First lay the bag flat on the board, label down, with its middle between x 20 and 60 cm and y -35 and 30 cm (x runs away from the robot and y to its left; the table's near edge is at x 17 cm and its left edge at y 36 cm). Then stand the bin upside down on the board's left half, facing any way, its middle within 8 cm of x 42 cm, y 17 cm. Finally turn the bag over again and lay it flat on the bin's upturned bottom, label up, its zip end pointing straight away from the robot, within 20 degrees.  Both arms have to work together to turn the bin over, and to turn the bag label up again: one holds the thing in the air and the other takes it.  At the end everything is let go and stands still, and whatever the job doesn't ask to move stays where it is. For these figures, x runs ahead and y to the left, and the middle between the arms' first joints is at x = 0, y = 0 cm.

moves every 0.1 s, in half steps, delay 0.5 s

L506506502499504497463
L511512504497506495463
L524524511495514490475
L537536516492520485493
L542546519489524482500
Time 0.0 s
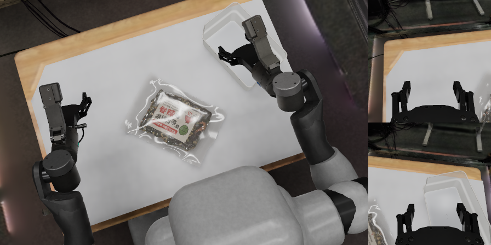C575 R534777378462558572588498547072e599769269 L428780340485558580598499518073e450771214

L548550521489526480500e444484520
L529532515491518487500e452484514
L527534513491518489500
L545542518491524482500
L529536513493518487500
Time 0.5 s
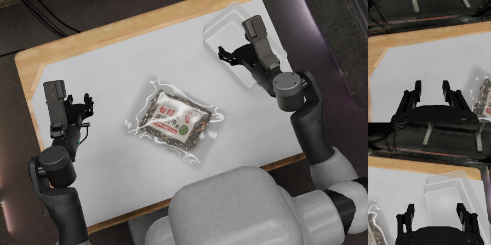C575 R534777378462558572588498547072e599769269 L434786342501562578599490507037e446770216

L529534515491518487500
L545542518491524482500
L531532516493518489500e460478534
L527534513491518489500e461476538
L533538516491522487500
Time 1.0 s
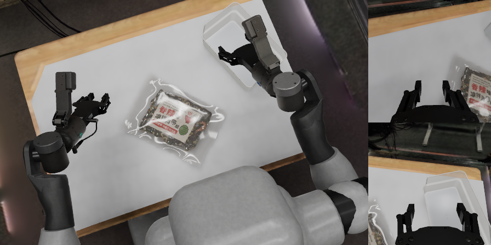C575 R534777378462558572588498547072e599769269 L445796346525566571596475489037e436766222

L529536515491518487500
L521528513493514489500
L522522511494512492500
L520520510496510492500
L518516510498508493500
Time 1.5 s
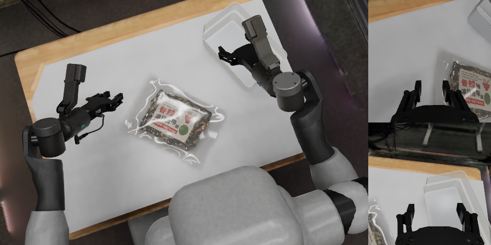C575 R534777378462558572588498547072e599769269 L454804350546566559588461474037e428762230

L513514506497508495500
L510506503499506497500
L509506505499504497500
L513508506497506495500
L513510506497506495500
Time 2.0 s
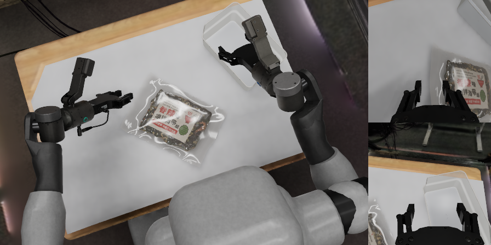C575 R534777378462558572588498547072e599769269 L460811353559564550581452467037e426759240

L509508505499504497500
L508506502
L504502501
hold
hold
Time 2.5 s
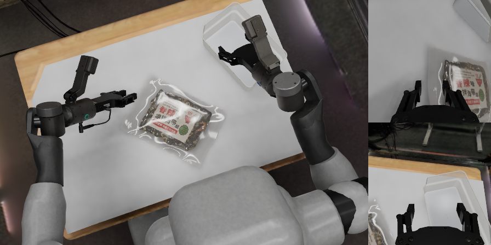C575 R534777378462558572588498547072e599769269 L463813353564562545577448464037e426758244

L507506498
L513512493500498500500
L524520484
L531518482500496500500
L528514485
L525508487
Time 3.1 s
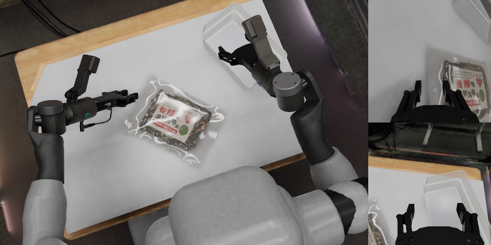C575 R534777378462558572588498547072e599769269 L464814354565562544576447463037e426758246

L520504489
L519500491
L517502493
L515502492
L510500495
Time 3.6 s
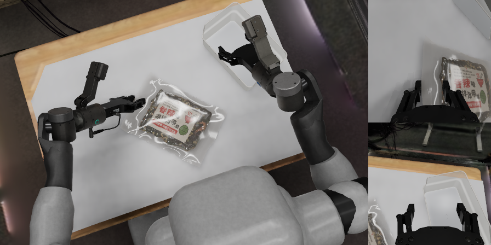C575 R534777378462558572588498547072e599769269 L469818351563563546578448464037e429761242

L510500495
L512500495
L509500497
L504500499
hold
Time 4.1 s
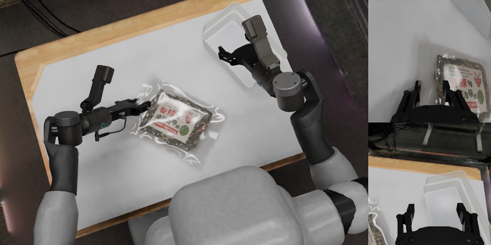C575 R534777378462558572588498547072e599769269 L473819349563563546577448464037e431763240

hold
L502500501501498498463
L500500500501498498463
L500500500498500499476
L497500501500500500495
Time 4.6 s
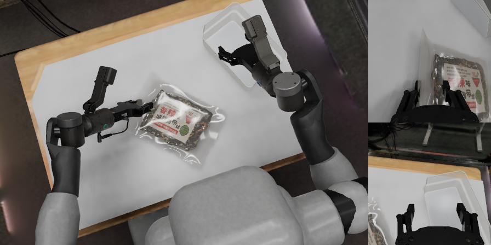C575 R534777378462558572588498547072e599769269 L474819348563563546577448464037e431763239

L497498503
hold
L496486499501502504500
L496472499502502507498
L494442500508504515498
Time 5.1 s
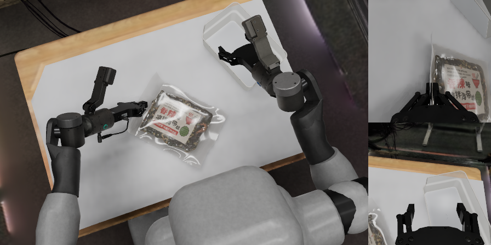C575 R534777378462558572588498547072e599769269 L474819348563562546577447465002e431763239

L494420500512506521498
L499404496515510526498
L502400492516512528498
L510400486520512531498
L514406481522512532498
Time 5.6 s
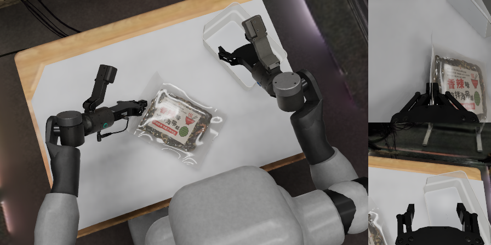C575 R534777378462558572588498547072e599769269 L474815348562564546579451463002e430762238

L523416472522512532498e469476492
L527424466522512532498e468476494
L530436465518512529498
L526446468518510524498
L520462477512508516498
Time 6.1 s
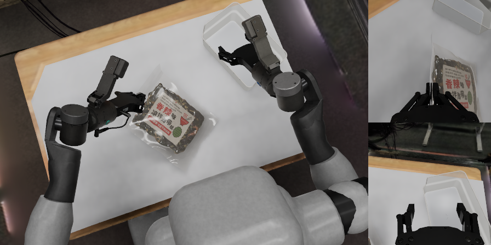C575 R534777378462558572588498547072e599769269 L475792346549571550584477451002e425759236

L511476485507506511498e470468508
L501488496504502508498
L498494499
hold
hold
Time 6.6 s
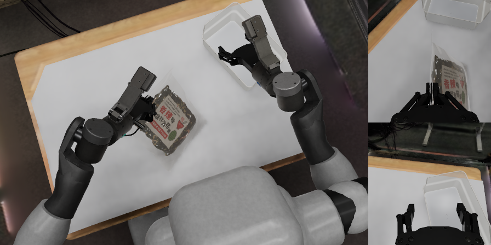C575 R534777378462558572588498547072e599769269 L481776338536573558582505442002e418754236

hold
R500500500500500500471 L499498502504502501498
R500500500500500500471 L501498504506506502498
R500500500500500500481 L503496509510514507498
L506496514515518511498e459446510
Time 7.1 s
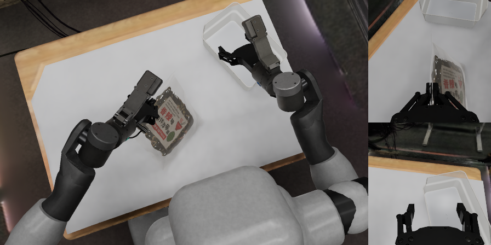C575 R534777378462558572588498547072e599769269 L482774337534573559580510441002e415750237

Re517494507 L507496517519524512498e459440510
Re520492508 L502496520521526515498
L504496520522526515498
L506496521522528515498
L509496519521528515498
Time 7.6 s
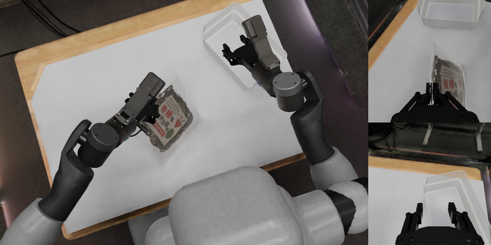C575 R534777378462558572588498547044e599769269 L483773338537570561576516437002e412747237

L506494521522528515498
Re522490511 L507494519522528515498
Re526488512 L505496518522526515498
L506496521523526513498
L506496521521528513498
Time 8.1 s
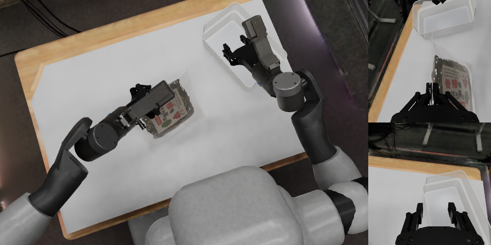C575 R534777378462558572588498547044e601768270 L486771343544563565556538426002e405736239

L507496519521528515498
L507494519523528513498
Re526486512 L502496513524528510498
Re527486515 L493498508523526507498
L486498504524526503498
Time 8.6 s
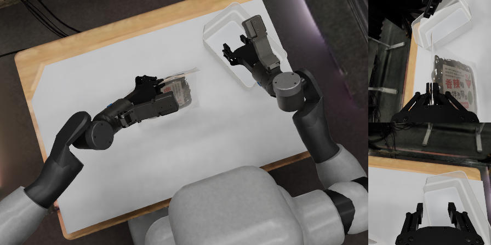C575 R534777378463558572588498547044e604767271 L489770348553555565530560426002e404732242

L479498502527526502498
L478502495525526501498
Re524486511 L480504490523526501498
Re527484515 L494506473519520500498
L507510458515516500498
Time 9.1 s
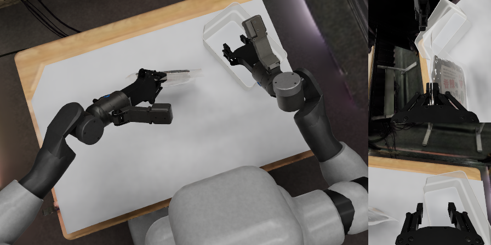C575 R534777378463558573588498547044e607765273 L490767351566544560504578438002e403731243

L525512441508510500498
L533510435504504499498
Re523484513 L536510431503504499498
Re527482515 L528510429
L523510425501502498498
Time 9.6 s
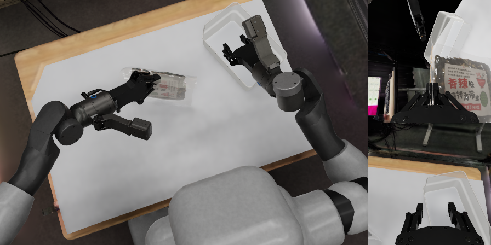C575 R534777378462558572588498547044e610764274 L487767348577534554493589454002e403730241

L522512423503502499498e495494448
L515510450e500500466
L503514451
Re523482513 L496516438
Re524482516 L496520424500502500498
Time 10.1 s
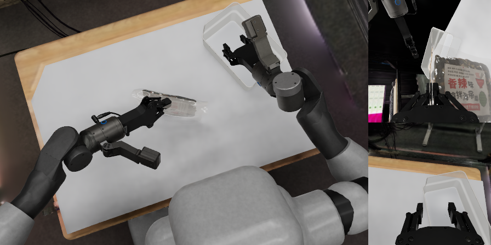C575 R534777378462558572588498547044e612762276 L494769333579531553492591459002e401729232

L499514448
L497516449
L494520438
L493528422500502500498
Re519484512 L496520446
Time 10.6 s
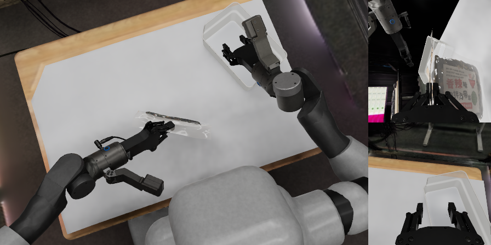C575 R534777378462558572588499547044e614761277 L496771318579529553492592461002e400725221

Re519484512 L497524449
L495530440
L495540429
L496528451
R503504505498498499500 L496532453498502499498
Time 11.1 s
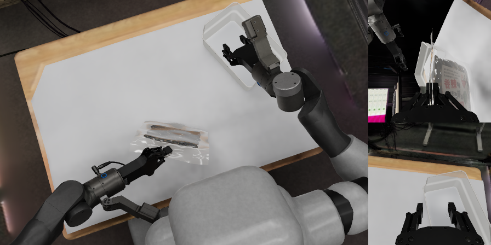C575 R534777378462558572588499547044e615760278 L495775304580529553492592462002e399718213

R509508511 L493542448
R512508514496498499500e521478521 L492554437
R509504511e519480519 L496536457
R518510524495496496500 L495542463
R525522535490490497500 L493552460
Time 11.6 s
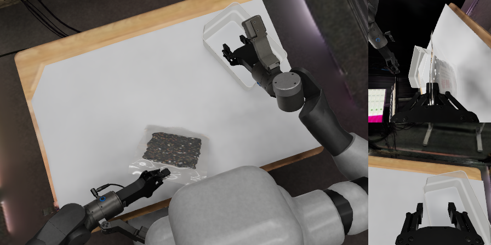C575 R534778379462558572588499548044e618758280 L494781291580527553492593464002e399714208

R536526545491490495500 L494566450
R526516531495496496500 L498542466
R525518535492496498500 L498544474
R531528543489490496500 L497556476
R547532556487490494500e515454553 L496570472
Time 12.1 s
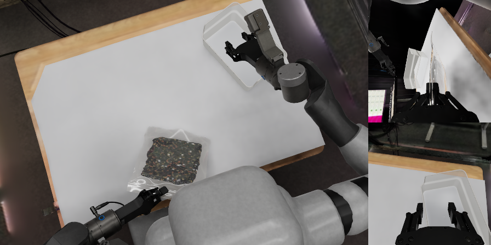C575 R537781383459562567585500552044e621753285 L492793281580528553492593463002e400715207

R535522542491494495500 L499552477
R530518539493494496500 L499544483
R522520532492492498500 L500542485
R529516534493496496500 L500540485e514530496
R523512526495496496500 L502532488e513526493
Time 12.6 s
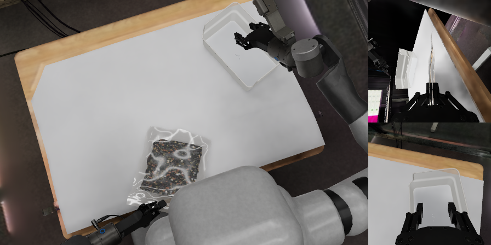C575 R543787392456568558581503558044e624747292 L491804275580528553492593463002e401721208

R518510522497496497500 L501524490
R516508517496498499500 L500518492
R512506514 L500516492
R510504514498498499500 L500514492
R509506511 L500514492
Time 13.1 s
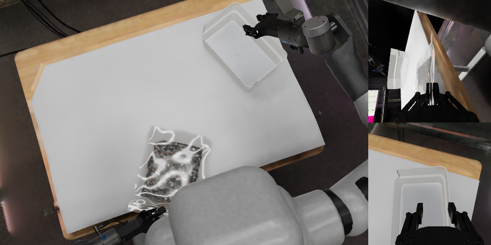C575 R549792400454573550577505563044e624741300 L490815272580528553492592463002e403729209

R510504514498498499500 L500514492
R511506512496498499500 L500514492
R507502511 L502510492
R503500503 L502506492
L502504492
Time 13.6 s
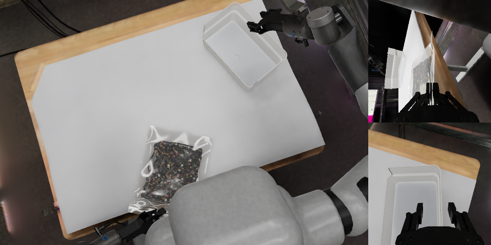C575 R552794404454575547576507565044e623739304 L490818272580528553492593463002e404732209

L502502492
L502502492
L502502494
L501502496
hold
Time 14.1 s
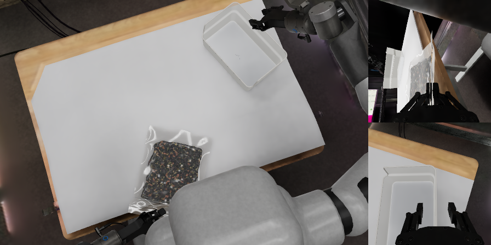C575 R553795405453576545575507566044e622738306 L490820271580528553492592463002e405733209

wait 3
L500500500502500501530
L500500500500500500530
L496496484500498500524
L492494470500498500506
R497510501 L485478454
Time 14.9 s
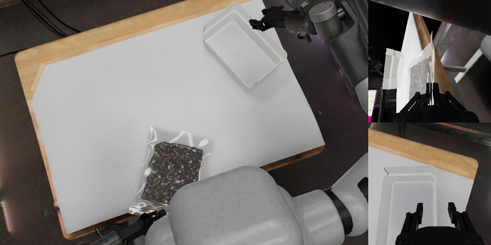C575 R553795405453576545575507566044e622738306 L490820271580528552492592462002e405733209

R495520503 L482462450
R495520503 L485466462
R493524502 L489466476
R492526504500502500500 L490464484
R491528501 L490466486
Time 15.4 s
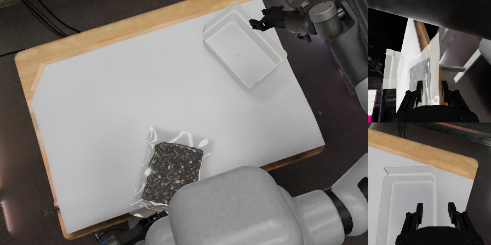C575 R553795405453576545575507566044e622738306 L489819266580528553492592462031e404731208

R493524502 L493472489
R496520501 L494478492
R496514501 L495484494
R496512501 L495486496
R496514501 L495484496
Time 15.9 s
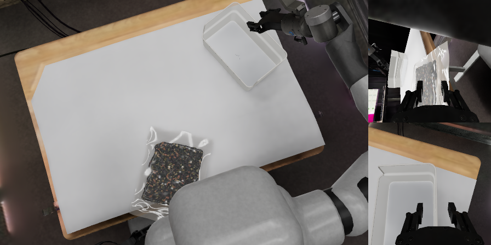C575 R552800406454576545576507565044e620740306 L486811259580529553492592462031e402721205

R496516501 L495484496
R496516501 L497486497
R496512501 L498488499
R496506501 L498494499
R496500501
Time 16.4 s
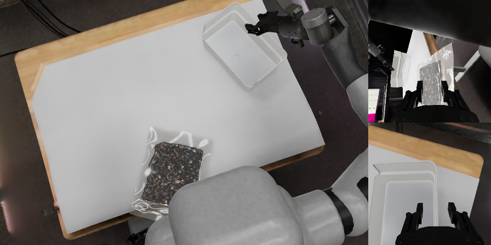C575 R551804407454576545576507565044e618742307 L485807257580529553492592462031e401716204

R496498501
hold
hold
hold
hold
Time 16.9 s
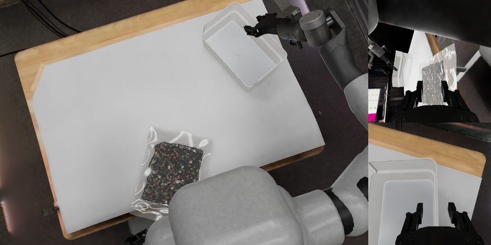C575 R551807407454577545576507565044e617742307 L484804256580528553492592462031e400713204

hold
R500500500500502500460 L500498500500500500540
R500500500500502500460 L500498500500500500540
R501502498500500500469 L500500500500500500529
R501502498500500500489 L502500501500500500510
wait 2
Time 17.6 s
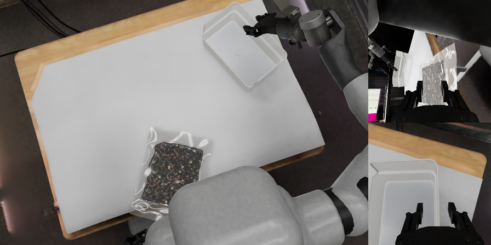C575 R551807407454576545576507565037e617743307 L484804256580528553492592462037e400713204

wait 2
R499490497501500503498 L500498506497500497500
R497478495503500505498 L498494514495498494500
R491452489511498512498 L494486534491494489500
R484432485517498518498 L494480548486490483500
R490456486512498510498 L496484534493494489500
R484464478513498512498 L496482539491494487500
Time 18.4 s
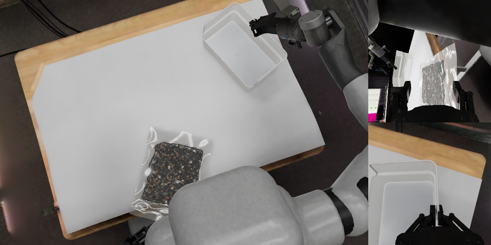C575 R550807407454576546576507565002e617743306 L484804256580528553492592462071e400713204

R472452468519500520498 L492478552483490480500
R476460470516498517498 L494480548488492486500
R473468465516498517498 L494478546488492486500
R467464458520498523498 L493472556483490480500
R472476462515498519498 L494478546490492484500
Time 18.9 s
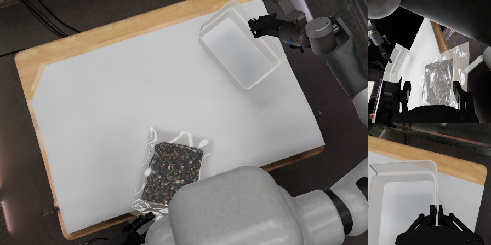C575 R547797403446567551574509566002e623742300 L483801263580525554505588453071e400713204

R474476463515498519498 L494478546488492484500
R465464458520498523498 L494476555481490480500
R470474461514498517498 L494478546490492484500
R470478461515500519498e495522463 L495476544490492484500
R463468457521500525498e488530457 L492476554483490480500
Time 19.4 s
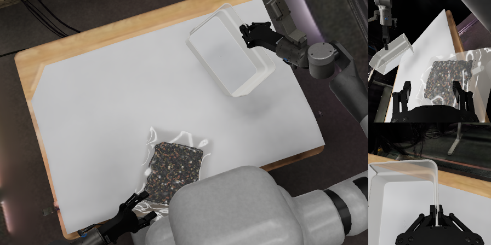C575 R540788394435547559571512569002e629742290 L481795275579521558523578442071e400714206

R467478458515498519498 L494476546488492484500
R468478461516498517498 L494476540488492484500
R462472455520498523498 L491474543483490480500
R465482456512498521498 L493476537488494484500
R467482456513498519498 L492474533488494484500
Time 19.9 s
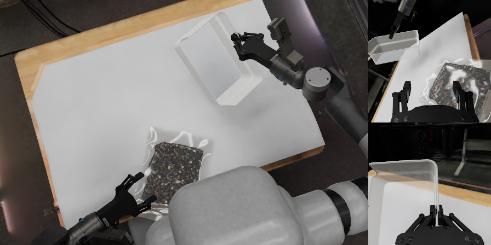C575 R532781384428525564568514572002e630745281 L480791287576517562540563434071e400716207

R460474452520498523498 L489472536485490481500
R465484458515498519498 L491476529488492486500
R467486458515498519498 L487476527488492486500
R462476453520498523498 L484474533485490481500
R467484458513498519498 L487478527488492486500
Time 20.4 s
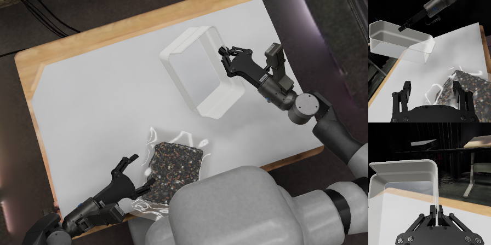C575 R524775373424502565565515575002e626752273 L478785297574514566554546430071e400717208

R468484461513500519498 L489478528488492486500
R464476453520500523498 L486472531485490481500
R465482458515498519498 L487476527488492484500
R472484468512498516498 L488478526488492486500
R475482471514498515498 L487478527486492485500
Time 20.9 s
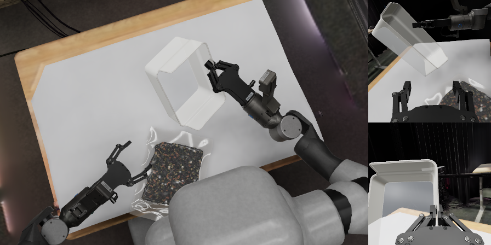C575 R514770360425476562560515579002e617760267 L475779305569512571567524430071e399716209

R475486473510498514498e460520488 L489476524490494486500
R484490485508500509498e468514488 L492482519494496492500
R492490493506502506498 L493486517494494492500
R495494496505500506498 L493486517492494491500
R494492494 L494486513494496494500
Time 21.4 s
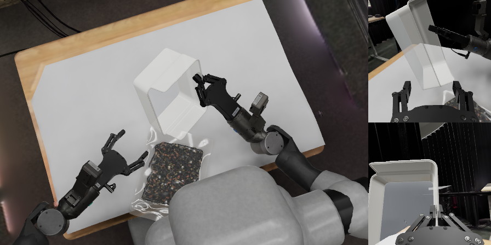C575 R507766351430457557557514581002e609765263 L472775311566511575575505434071e399715209

R493492496503500503498 L494486513495496494500
R494490494 L494488513496498492500
R497494497 L494488513496498492500
R500494500e486504490 L491490514495496494500
R499496502e486504490 L495492509
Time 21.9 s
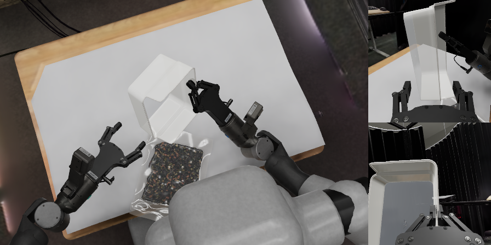C575 R504764347432450554556513582002e602768261 L470771316562512577578492438071e399714209

R501496504 L499494504
R499496502 L497496501
R499496502 L497496501
R500496500 L497496501
L497498501
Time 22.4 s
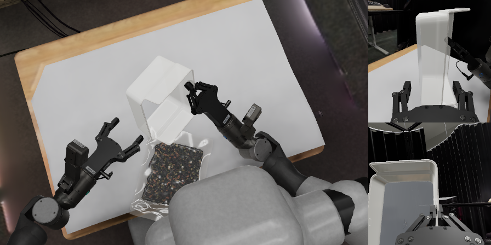C575 R503764346433449554556513582002e601769260 L469769318561512578579485441071e399714209

L499498502
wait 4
L507502511
L514504521
L522504530
L522504532
L520504529
L518504524
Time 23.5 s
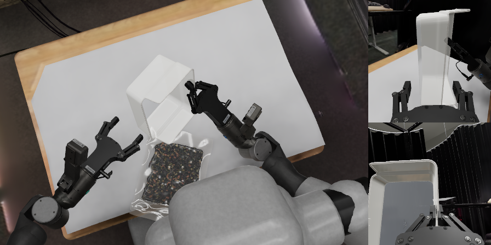C575 R503763346433448554556513582002e600769260 L469769318561512578579485441071e399714210

L512502514
L509502511500498500500
L507504513
L509502513
L509504513
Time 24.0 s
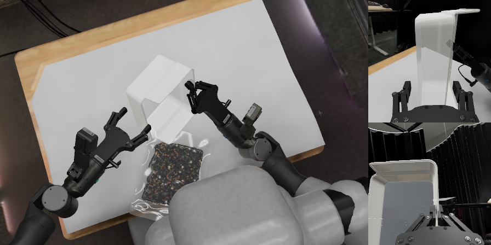C575 R503763346433448554556513582002e600769260 L474770325561512578579485441071e399720214

L509504513
L509504511
L504502508
hold
hold
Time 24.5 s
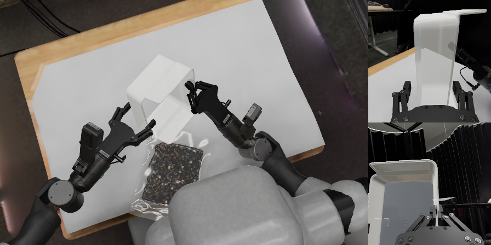C575 R503763346433448554556513582002e600769260 L476771328561512579579484441071e400724216

hold
hold
L500500500500500500460
L500500500500500500460
L500500500500500500460
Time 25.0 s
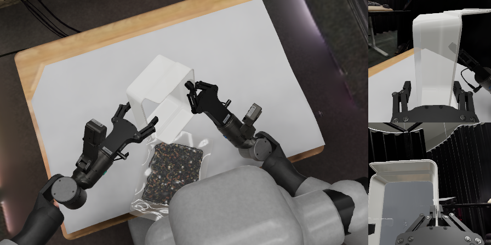C575 R503763346433448554556513582002e600769260 L477771330561512579579484441071e400725217

L497500501500498500460
L497500501500498500460
L497500501500500500460
hold
hold
hold
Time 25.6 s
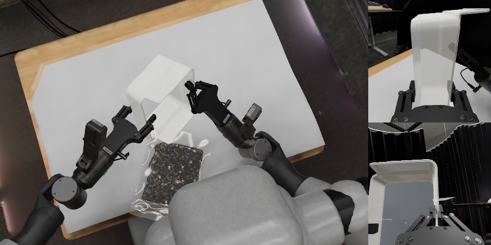C575 R503763346433448554556513582003e600769260 L478771330561512579579485441053e400725217

hold
R500500500502500501530
R500502500502500501530
R511510493500500500523
R522516484498500499506 L505498497
R534522479 L505498497
R539518481e516490474 L503498499
R530510490e505494476 L497502497505500506490
R521502498 L493504496509500511490
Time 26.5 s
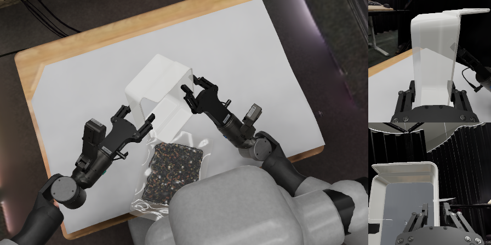C575 R504763346433448553556512582028e601769259 L477771330560512579580485441053e400725217

R510498501 L485508495515498519490
L479512494517498526490
L475514492518498529490
Re487504488 L475514492520498529490
Re484504485 L475516492520498529490
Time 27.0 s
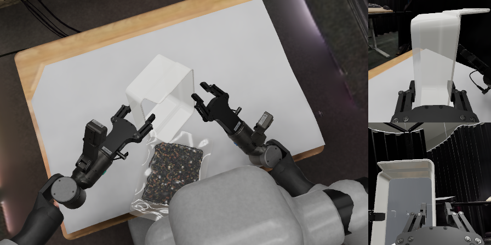C575 R511766342433448553555513582031e604767255 L477771330560511579580489441053e400725217

L475516492520498529490
L473516492520498529490
L473514492520498529490
L473514492520498531490
Re484504485 L475514492520498531490
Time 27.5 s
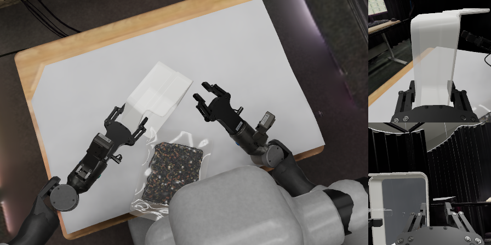C575 R511766342433448553555513582031e603767254 L472773329557511582579520442053e400723216

Re482504484 L473516492520498529490
L473516492520498529490
L469520492520498529490
L465522491520498529490
L452532487520498531490
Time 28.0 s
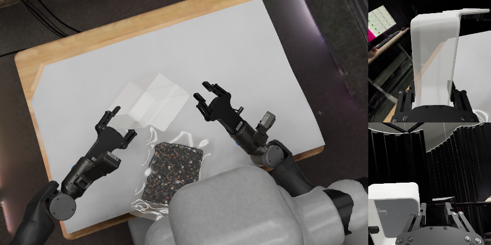C575 R512766342433448553555513582031e603767253 L466775327553509584569553451053e400722214

Re485504487 L444540485522498532490
Re483504486 L438546485518498529490
L440548484517498526490
L457536489511498518490
L458536487511498518490
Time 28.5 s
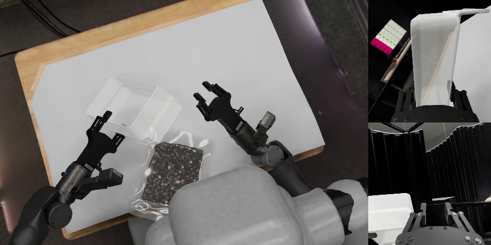C575 R512766342433448554556513582031e601767251 L458779325550506586551579465053e400722213

L448538484518498522490
L455536488513498519490
Re486502490 L461542490511498518490
Re485502489 L463546491514498521490e515540505
L466546489511498518490e516538503
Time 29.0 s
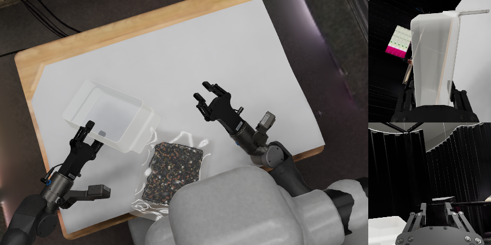C575 R512766342433448554556513582031e599768250 L444788321549503587529594481053e401726213

L475540494509498511490
L484536497507498511490
L490532497506498508490
L493526496505498506490
L493524496505500506490
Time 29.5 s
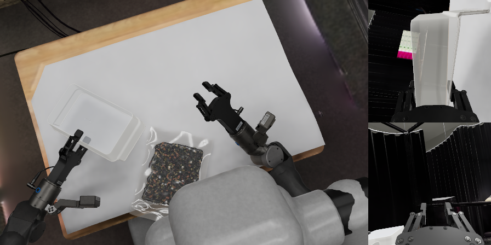C575 R512766342433448554556513582031e597768248 L435797319548501588512599493053e403731215

Re486502491 L495518496
Re486502491 L496516499501498503490
L500514500503498503490
L501518498503500505490
L499520496
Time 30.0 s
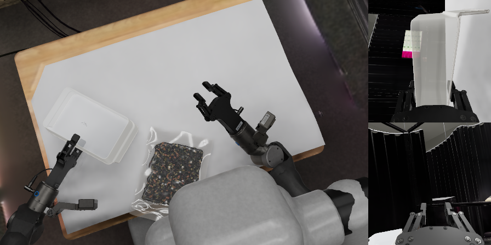C575 R512766342433448553556513582031e597768248 L431804318547499588505600499053e406738217

L499518496
L499514496
L502514494
L502514494
L502514494
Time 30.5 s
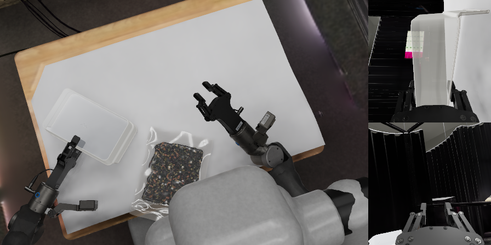C575 R512766342433448554556513582031e596768247 L430807319547497588501600503053e407741219

L502514494
L502512494
L502512494
L501510496497500501520
L501508496497500501520
L495506488498500499518
L489500480
L491500455
L493502433497502501500
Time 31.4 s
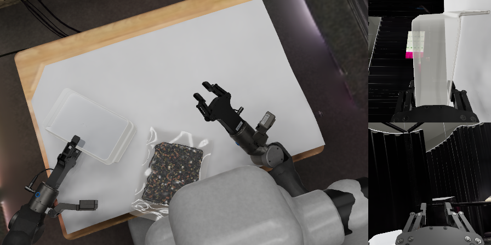C575 R512766342433448553556513582031e596768247 L430807319547496588501600503053e408741219

L512504426494506500500
L530502430491508501500
L534500437492508500500e495474463
L541500441490510499500e496474465
L547498443490510499500
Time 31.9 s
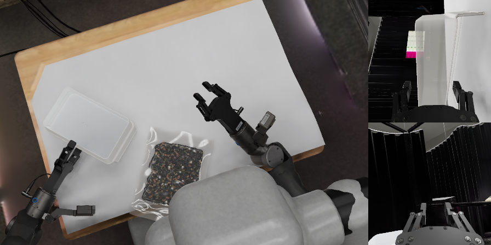C575 R512766342433448553556513582031e596768247 L429806313547496588501600503071e407739216

L551496443489510501500
L533500460492506500500
L536500459492506500500
L547498450491510501500
L554498439489512501500
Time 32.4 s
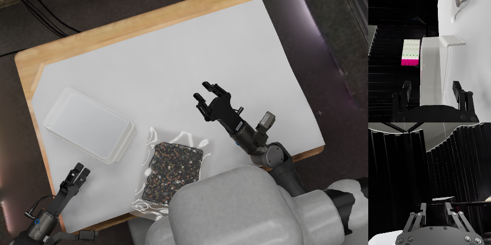C575 R512766342433448553556513582031e596768247 L437805297554502584501600496071e404731208

L533500460492506500500
L536502459492506500500
L546500452489510501500
L556498442487512500500
L535498461492508500500
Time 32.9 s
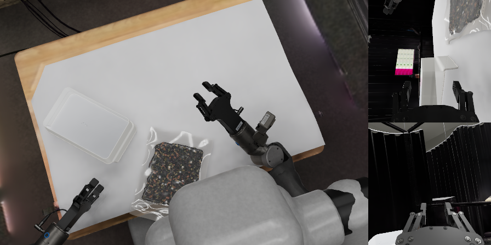C575 R512766342433448553556513582031e596768247 L447804287560508580500600490071e403724205

L537502461490510499500
L548504452487512500500
L557502444485514500500
L537502461490510499500
L538502466489510501500
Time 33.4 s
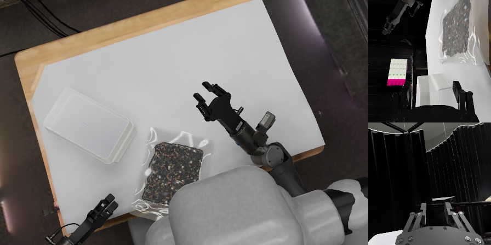C575 R512766342433448553556513582031e596768247 L458803276565513575499599483071e401718204

L551508455485514502500
L560506447484516499500
L557522459485514500500
L553534470490512499500
L544532480492508498500
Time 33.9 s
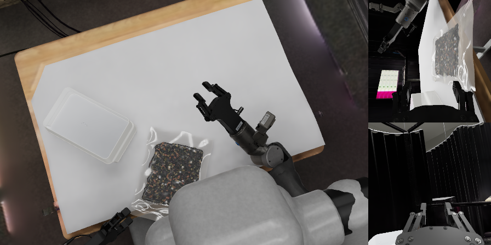C575 R512766342433448553556513582031e596768247 L468803267572520566497597475071e401715203

L528534492494504500500
L519536500
L516532503
L513528500
L511522499e511524491
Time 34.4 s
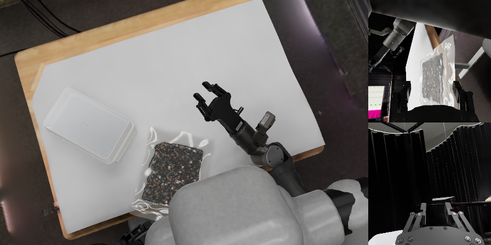C575 R512766342433448553556513582031e596768247 L482808258580526555493593465071e401717203

L509518499e511520491
L506518500
L507518498
L506518500
L506516500
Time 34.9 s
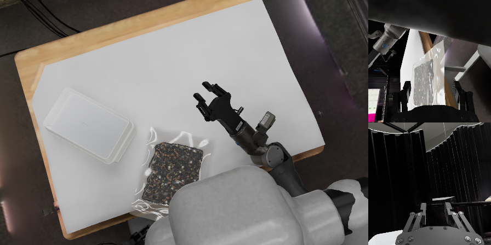C575 R512766342433448553556513582031e596768247 L486815258580527553492593464071e404724203

L503510499
L501506498
L501504498
hold
hold
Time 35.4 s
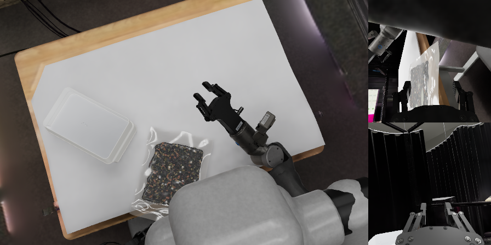C575 R512766342433448553556513582031e596768247 L488818259580527553493593463071e405728202

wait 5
L503500511500502500486
L504502522500502500486
L505500533500500500491
L505500533
L506498529
L505496525
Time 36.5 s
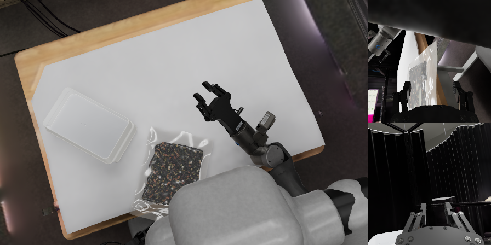C575 R512766342433448553556513582031e596768247 L488819259581528552492592463067e406730202

L504498520
L503498518
L503498518
L500498519
L501498517
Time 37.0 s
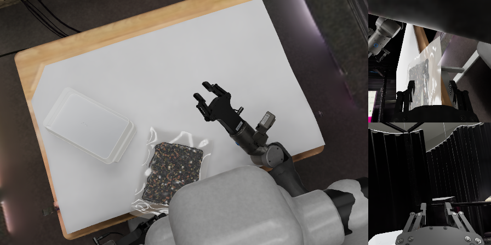C575 R512766342433448553556513582031e596768247 L489820265581529552492592462058e406732203

L501498511
L500500506
hold
hold
hold
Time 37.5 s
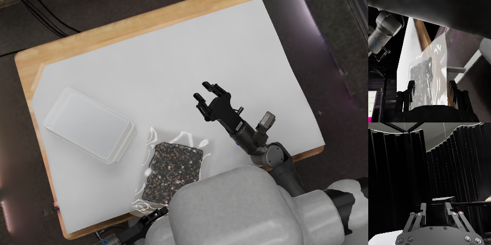C575 R512766342433448553556513582031e596768247 L490820269581528552492592463058e407733204

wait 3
R500500500500500500529 L500500500500500500460
R500500500500500500529 L500500500500500500460
R500500500500500500519 L500498500500500500460
L500498500500500500472
L500498500500500500485
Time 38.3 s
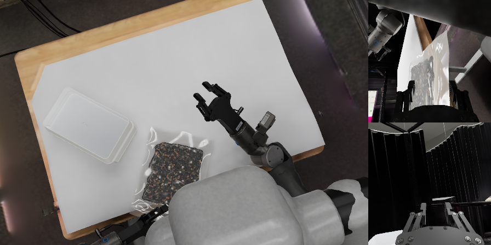C575 R512766342433448553556513582031e596768247 L490820270581528552492592463058e407734204

hold
hold
hold
L500488500
L499476502
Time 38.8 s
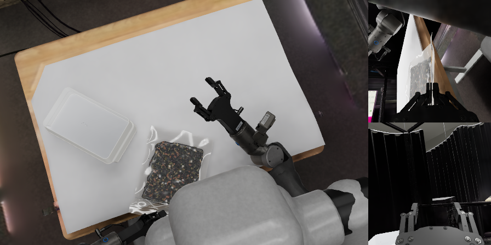C575 R512766342433448553556513582060e596768247 L490820270581528552492592463002e407733204

L500454508503502499498
L500436513
L500444513
L503442518
L504436522
L504428526502502501498
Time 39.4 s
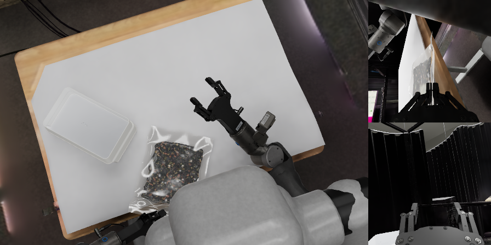C575 R512766342433448553556513582060e596768247 L490816270581528552492592463002e406731204

L503450518
R501502496 L505452525
R504504493501498498500 L506444533
R507504492501496496500 L507432540503502499498
R508502496 L504454526
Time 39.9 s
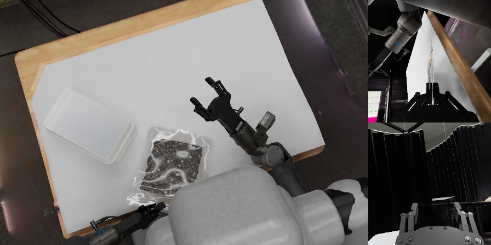C575 R512766342433448553556513582060e596768247 L490801275581528551492592463002e402721204

R512508489500494494500e511494491 L507460531
R519514481501490490500e523488488 L508454542502502501498
R525516479502490488500 L509444553
R517512484501494490500 L507460538
R521514479502492488500 L510464541
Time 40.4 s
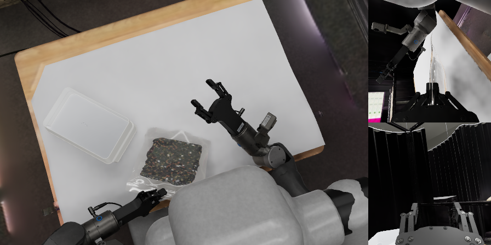C575 R512767341432449552555512583060e597767247 L492788282582528551492593463002e400714205

R528520469500488485500 L513462552501502498498
R533524466501486484500 L516456564
R522516475502490488500 L511468545
R524514478502490488500 L511472547
R528518469501486484500 L514472557502502501498
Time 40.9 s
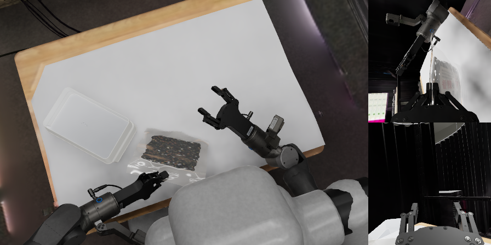C575 R516770336424455546549507587060e603765245 L493778292582528550491593463002e400713206

R531522468501486482500 L515468565
R522516477502490488500 L512474550
R519512481500492492500 L510474541
R519512481500492492500 L510476536
R518512483501492490500 L508474534
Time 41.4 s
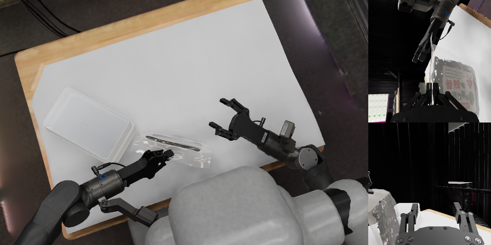C575 R523774329414464537540500592060e613759245 L496771304582528549491592463002e400721210

R515508486500494492500 L506478529
R512506489500494494500 L505484525e509522513
R509506490499496496500 L504486520e507520511
R505504497 L503490509
R506504495501498498500 L504492508
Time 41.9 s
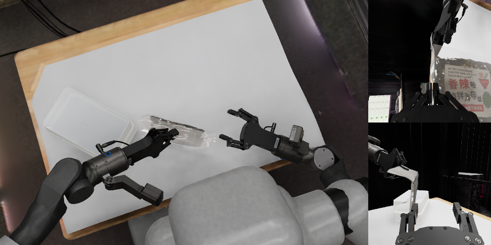C575 R528778323408473529531496595060e620754246 L499765315583528549490593464002e402729217

R506504494501496496500 L503490511
R508504494 L504486514
R508504494501498496500 L502486513
R506502495 L503488509
L502492507
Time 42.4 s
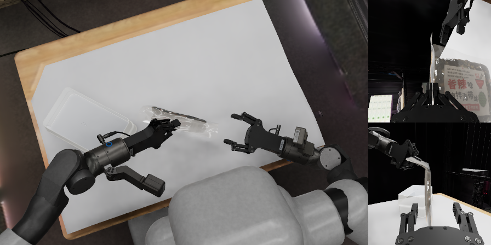C575 R530780320406477526528495596060e623751246 L500762319583528549490593464002e403732220

L501496504
hold
hold
hold
hold
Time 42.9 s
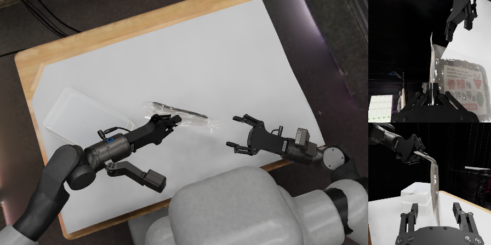C575 R531781319405479524526494596060e625750246 L500760321583528549490593464002e403733221

hold
hold
hold
hold
hold
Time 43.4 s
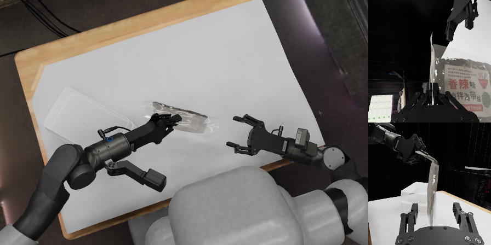C575 R531781319405479524526494596060e625750246 L500760322583527549490593464002e403734222

hold
hold
hold
hold
hold
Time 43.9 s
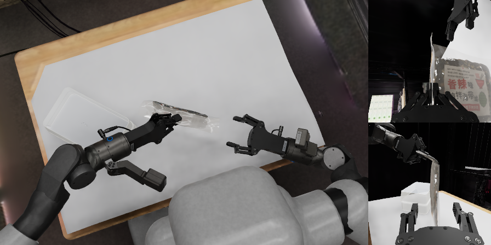C575 R532781319405479524526494596060e625750246 L500760322583527549490593464002e403734222

hold
hold
hold
hold
hold
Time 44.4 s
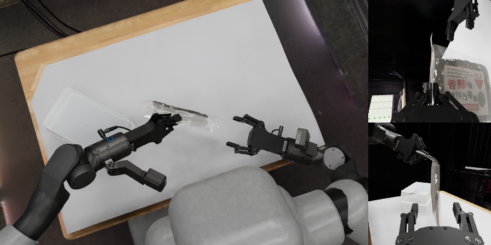C575 R532781319405479524526494596060e625750246 L500760322583527549491593464002e403734222

hold
R491498503
R484498505
R462492514501498503500
R451490516
R460488513
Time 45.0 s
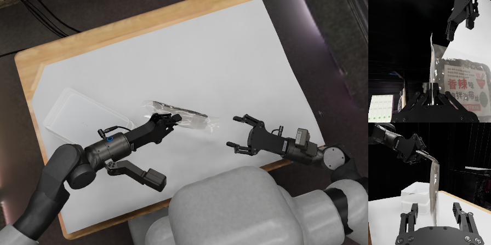C575 R532781319405479524526494596060e624750246 L500760322583527549491593464002e403734222

R468490509501500503500
R470494510
R472494510
R477494507502500501500
R481494507
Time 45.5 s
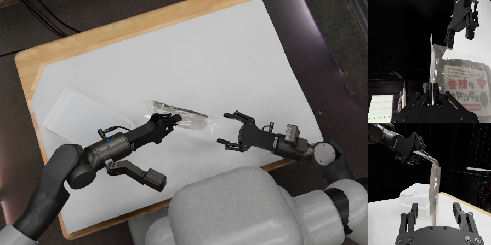C575 R525780321405479523525493597060e622753248 L500760322583527549491593464002e403734222

R483494507
R484496505
R484496505
R484496505
R491496503
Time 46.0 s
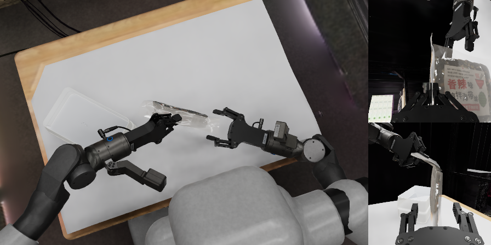C575 R518778323405478522524491597060e618757249 L500760322583527549491593464002e403734222

R495498503
hold
hold
hold
hold
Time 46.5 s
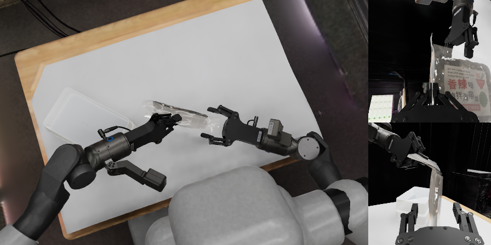C575 R515778324405478522524491597060e617758250 L500760322583527549491593464002e403734222

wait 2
R500500500500500500460
R500500500502500501460
R500500500502500501460
R500500500500500500470
R501498498500500500483
R501500498500500500493
R501500498500500500494
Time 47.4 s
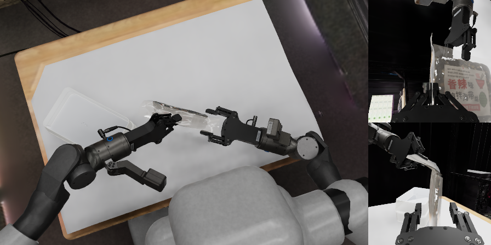C575 R515778324405478522525491596029e616758250 L500760322583527549491593464002e403734222

R501500498500500500494
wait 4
L498500499500500500530
L498500499500500500530
L496498486500500500524
L492494470500500500506
R499496502497500501494 L474498454
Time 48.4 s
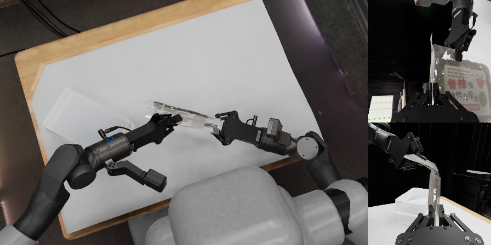C575 R515777324405478523525491596006e616758250 L501760321583527549491593464002e403733221

R497496503494498500494 L458502445
L470508461
R496494501488496498495 L466514469
R493490502479494500495 L450516466
R496492501485496500495 L459520477
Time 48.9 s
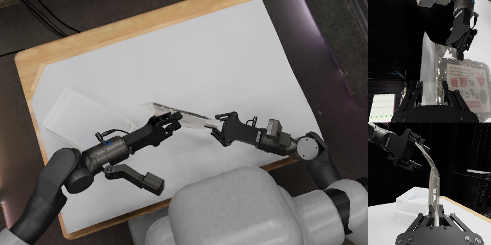C575 R515778324405478522525491597006e616758250 L499758319583526550492593466031e402730218

R492492500480492498495 L475516486
R489488501470490497495 L481510486
R487482500467488498495 L485510489
R487482502465488498495 L495508494
R487482502465488498495 L501504496
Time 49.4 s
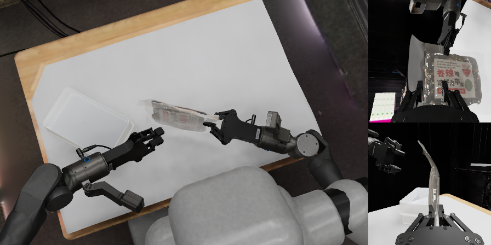C575 R514776325404481522522502597006e618757251 L488759310583526550492594466031e399717210

R487480502465488498495 L502504494
R487482502465488498495 L504504495
R486482504465488498495 L504504495
R486482504465488498495 L501502496
R487482502468488496495
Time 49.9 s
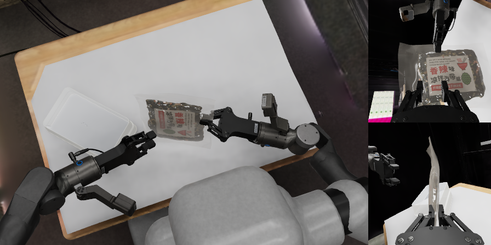C575 R511774325402489518514530594006e622755255 L485761309582526550491593465031e399714208

R487482502468488496495
R487482502465488498495
R484484505465490498495
R479486506465490498495
R459492512467488498495
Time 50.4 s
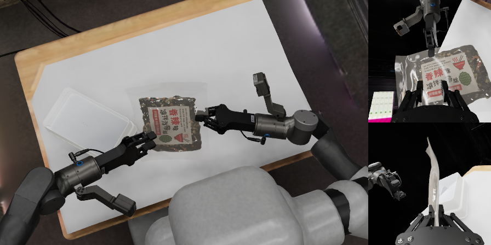C575 R508770326401496510506560580006e624754261 L485761309583526550491593465031e399714208

R440502517469488499495
R431506521475492501495
R431510521479494500495
R431512519479492500495
R457504512487496500495
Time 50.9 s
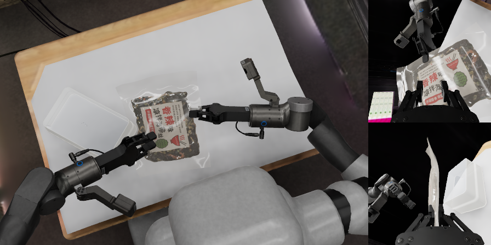C575 R503768327400502501502583556006e621756267 L485761308583526550491593465031e399714208

R456506514489496501495
R443512516484494499495
R431512519479494500495
R454504513487496500495
R454506513487494500495
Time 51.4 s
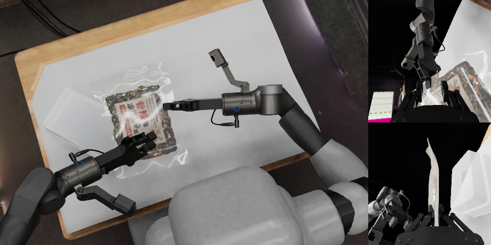C575 R487771332400502494500593538006e606765277 L485761308583526550491593465031e399714208

R443512516483494501495e454498547
R430512518481494500495e446494552
R455510511488494498495
R455510511487494500495
R445518516484494499495
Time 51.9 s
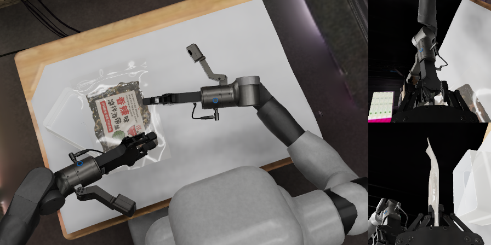C575 R474774336400503491500597526006e594769283 L485761308583526550491593465031e399714208

R434518517482494499495
R445534516485494500495e449478549
R457548512487496500495e457474550
R470552510490496497495
R480542502494498498495
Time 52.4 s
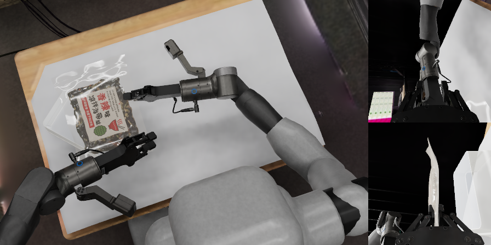C575 R461778340401502486500599512006e582768293 L485761308583526550491593465031e399714208

R491536503
R496534501
R496526501
R497518501e488486517
R498514499e490488518
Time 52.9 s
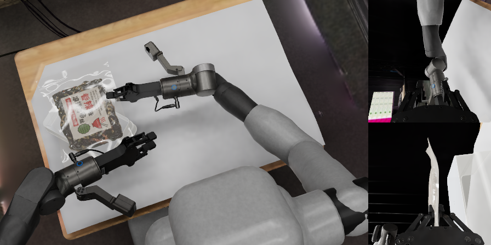C575 R449789343402500483500600501006e569763303 L485761308583526550491593465031e399714208

R500508500
R500508500
R499508502
R498510499
R497510501
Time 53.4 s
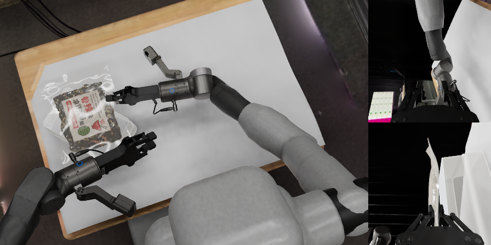C575 R448795343401500483500600500006e565761305 L485761308583526550491593465031e399714208

R497504501
hold
hold
hold
R500500500500498500540
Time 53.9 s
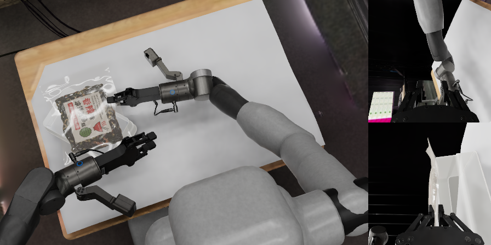C575 R448798343402501483501600500006e564760306 L485761308583526550491593465031e399714208

R500500500500500500540
R512500502500500500533
R526500504500500500513
R550494509
R564482511
R550484509
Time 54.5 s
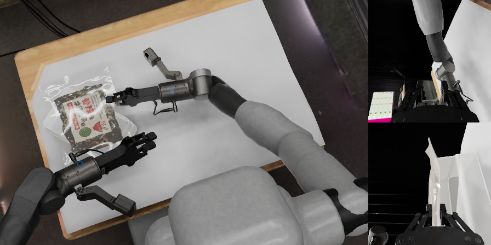C575 R448799343402500482500600500023e563760307 L485761308583526550491593465031e399714208

R550470507
R562450509
R557452511
R536460505
R517480499e528492504
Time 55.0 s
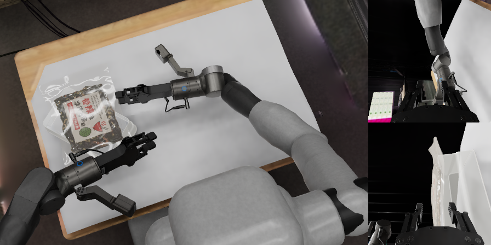C575 R457796345402501483500600501045e573761306 L485761308583526550491593465031e399714208

R508496502e516490509
R503504499
hold
hold
hold
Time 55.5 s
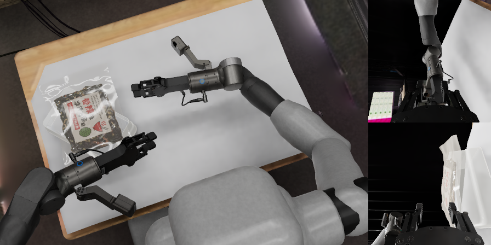C575 R469786347401500483500600500045e585762304 L485761308583526550491593465031e399714208

hold
hold
hold
hold
hold
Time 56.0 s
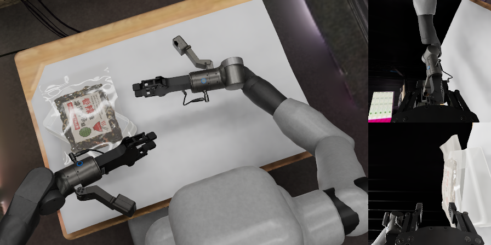C575 R469786347402500482500600500045e587761305 L485761308583526550491593465031e399714208

hold
hold
hold
hold
hold
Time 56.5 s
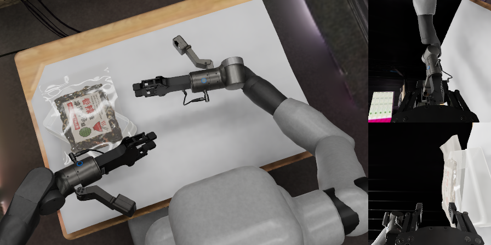C575 R469786347402500482500600500045e587761305 L485761308583526550491593465031e399714208

hold
hold
hold
hold
hold
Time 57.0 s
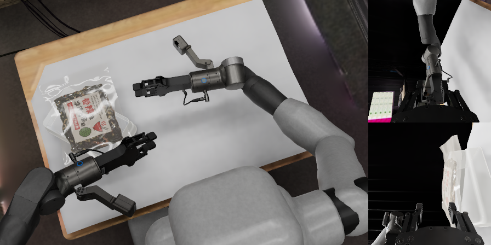C575 R469786347402500482500600500045e587761305 L485761308583526549491593465031e399714208

done
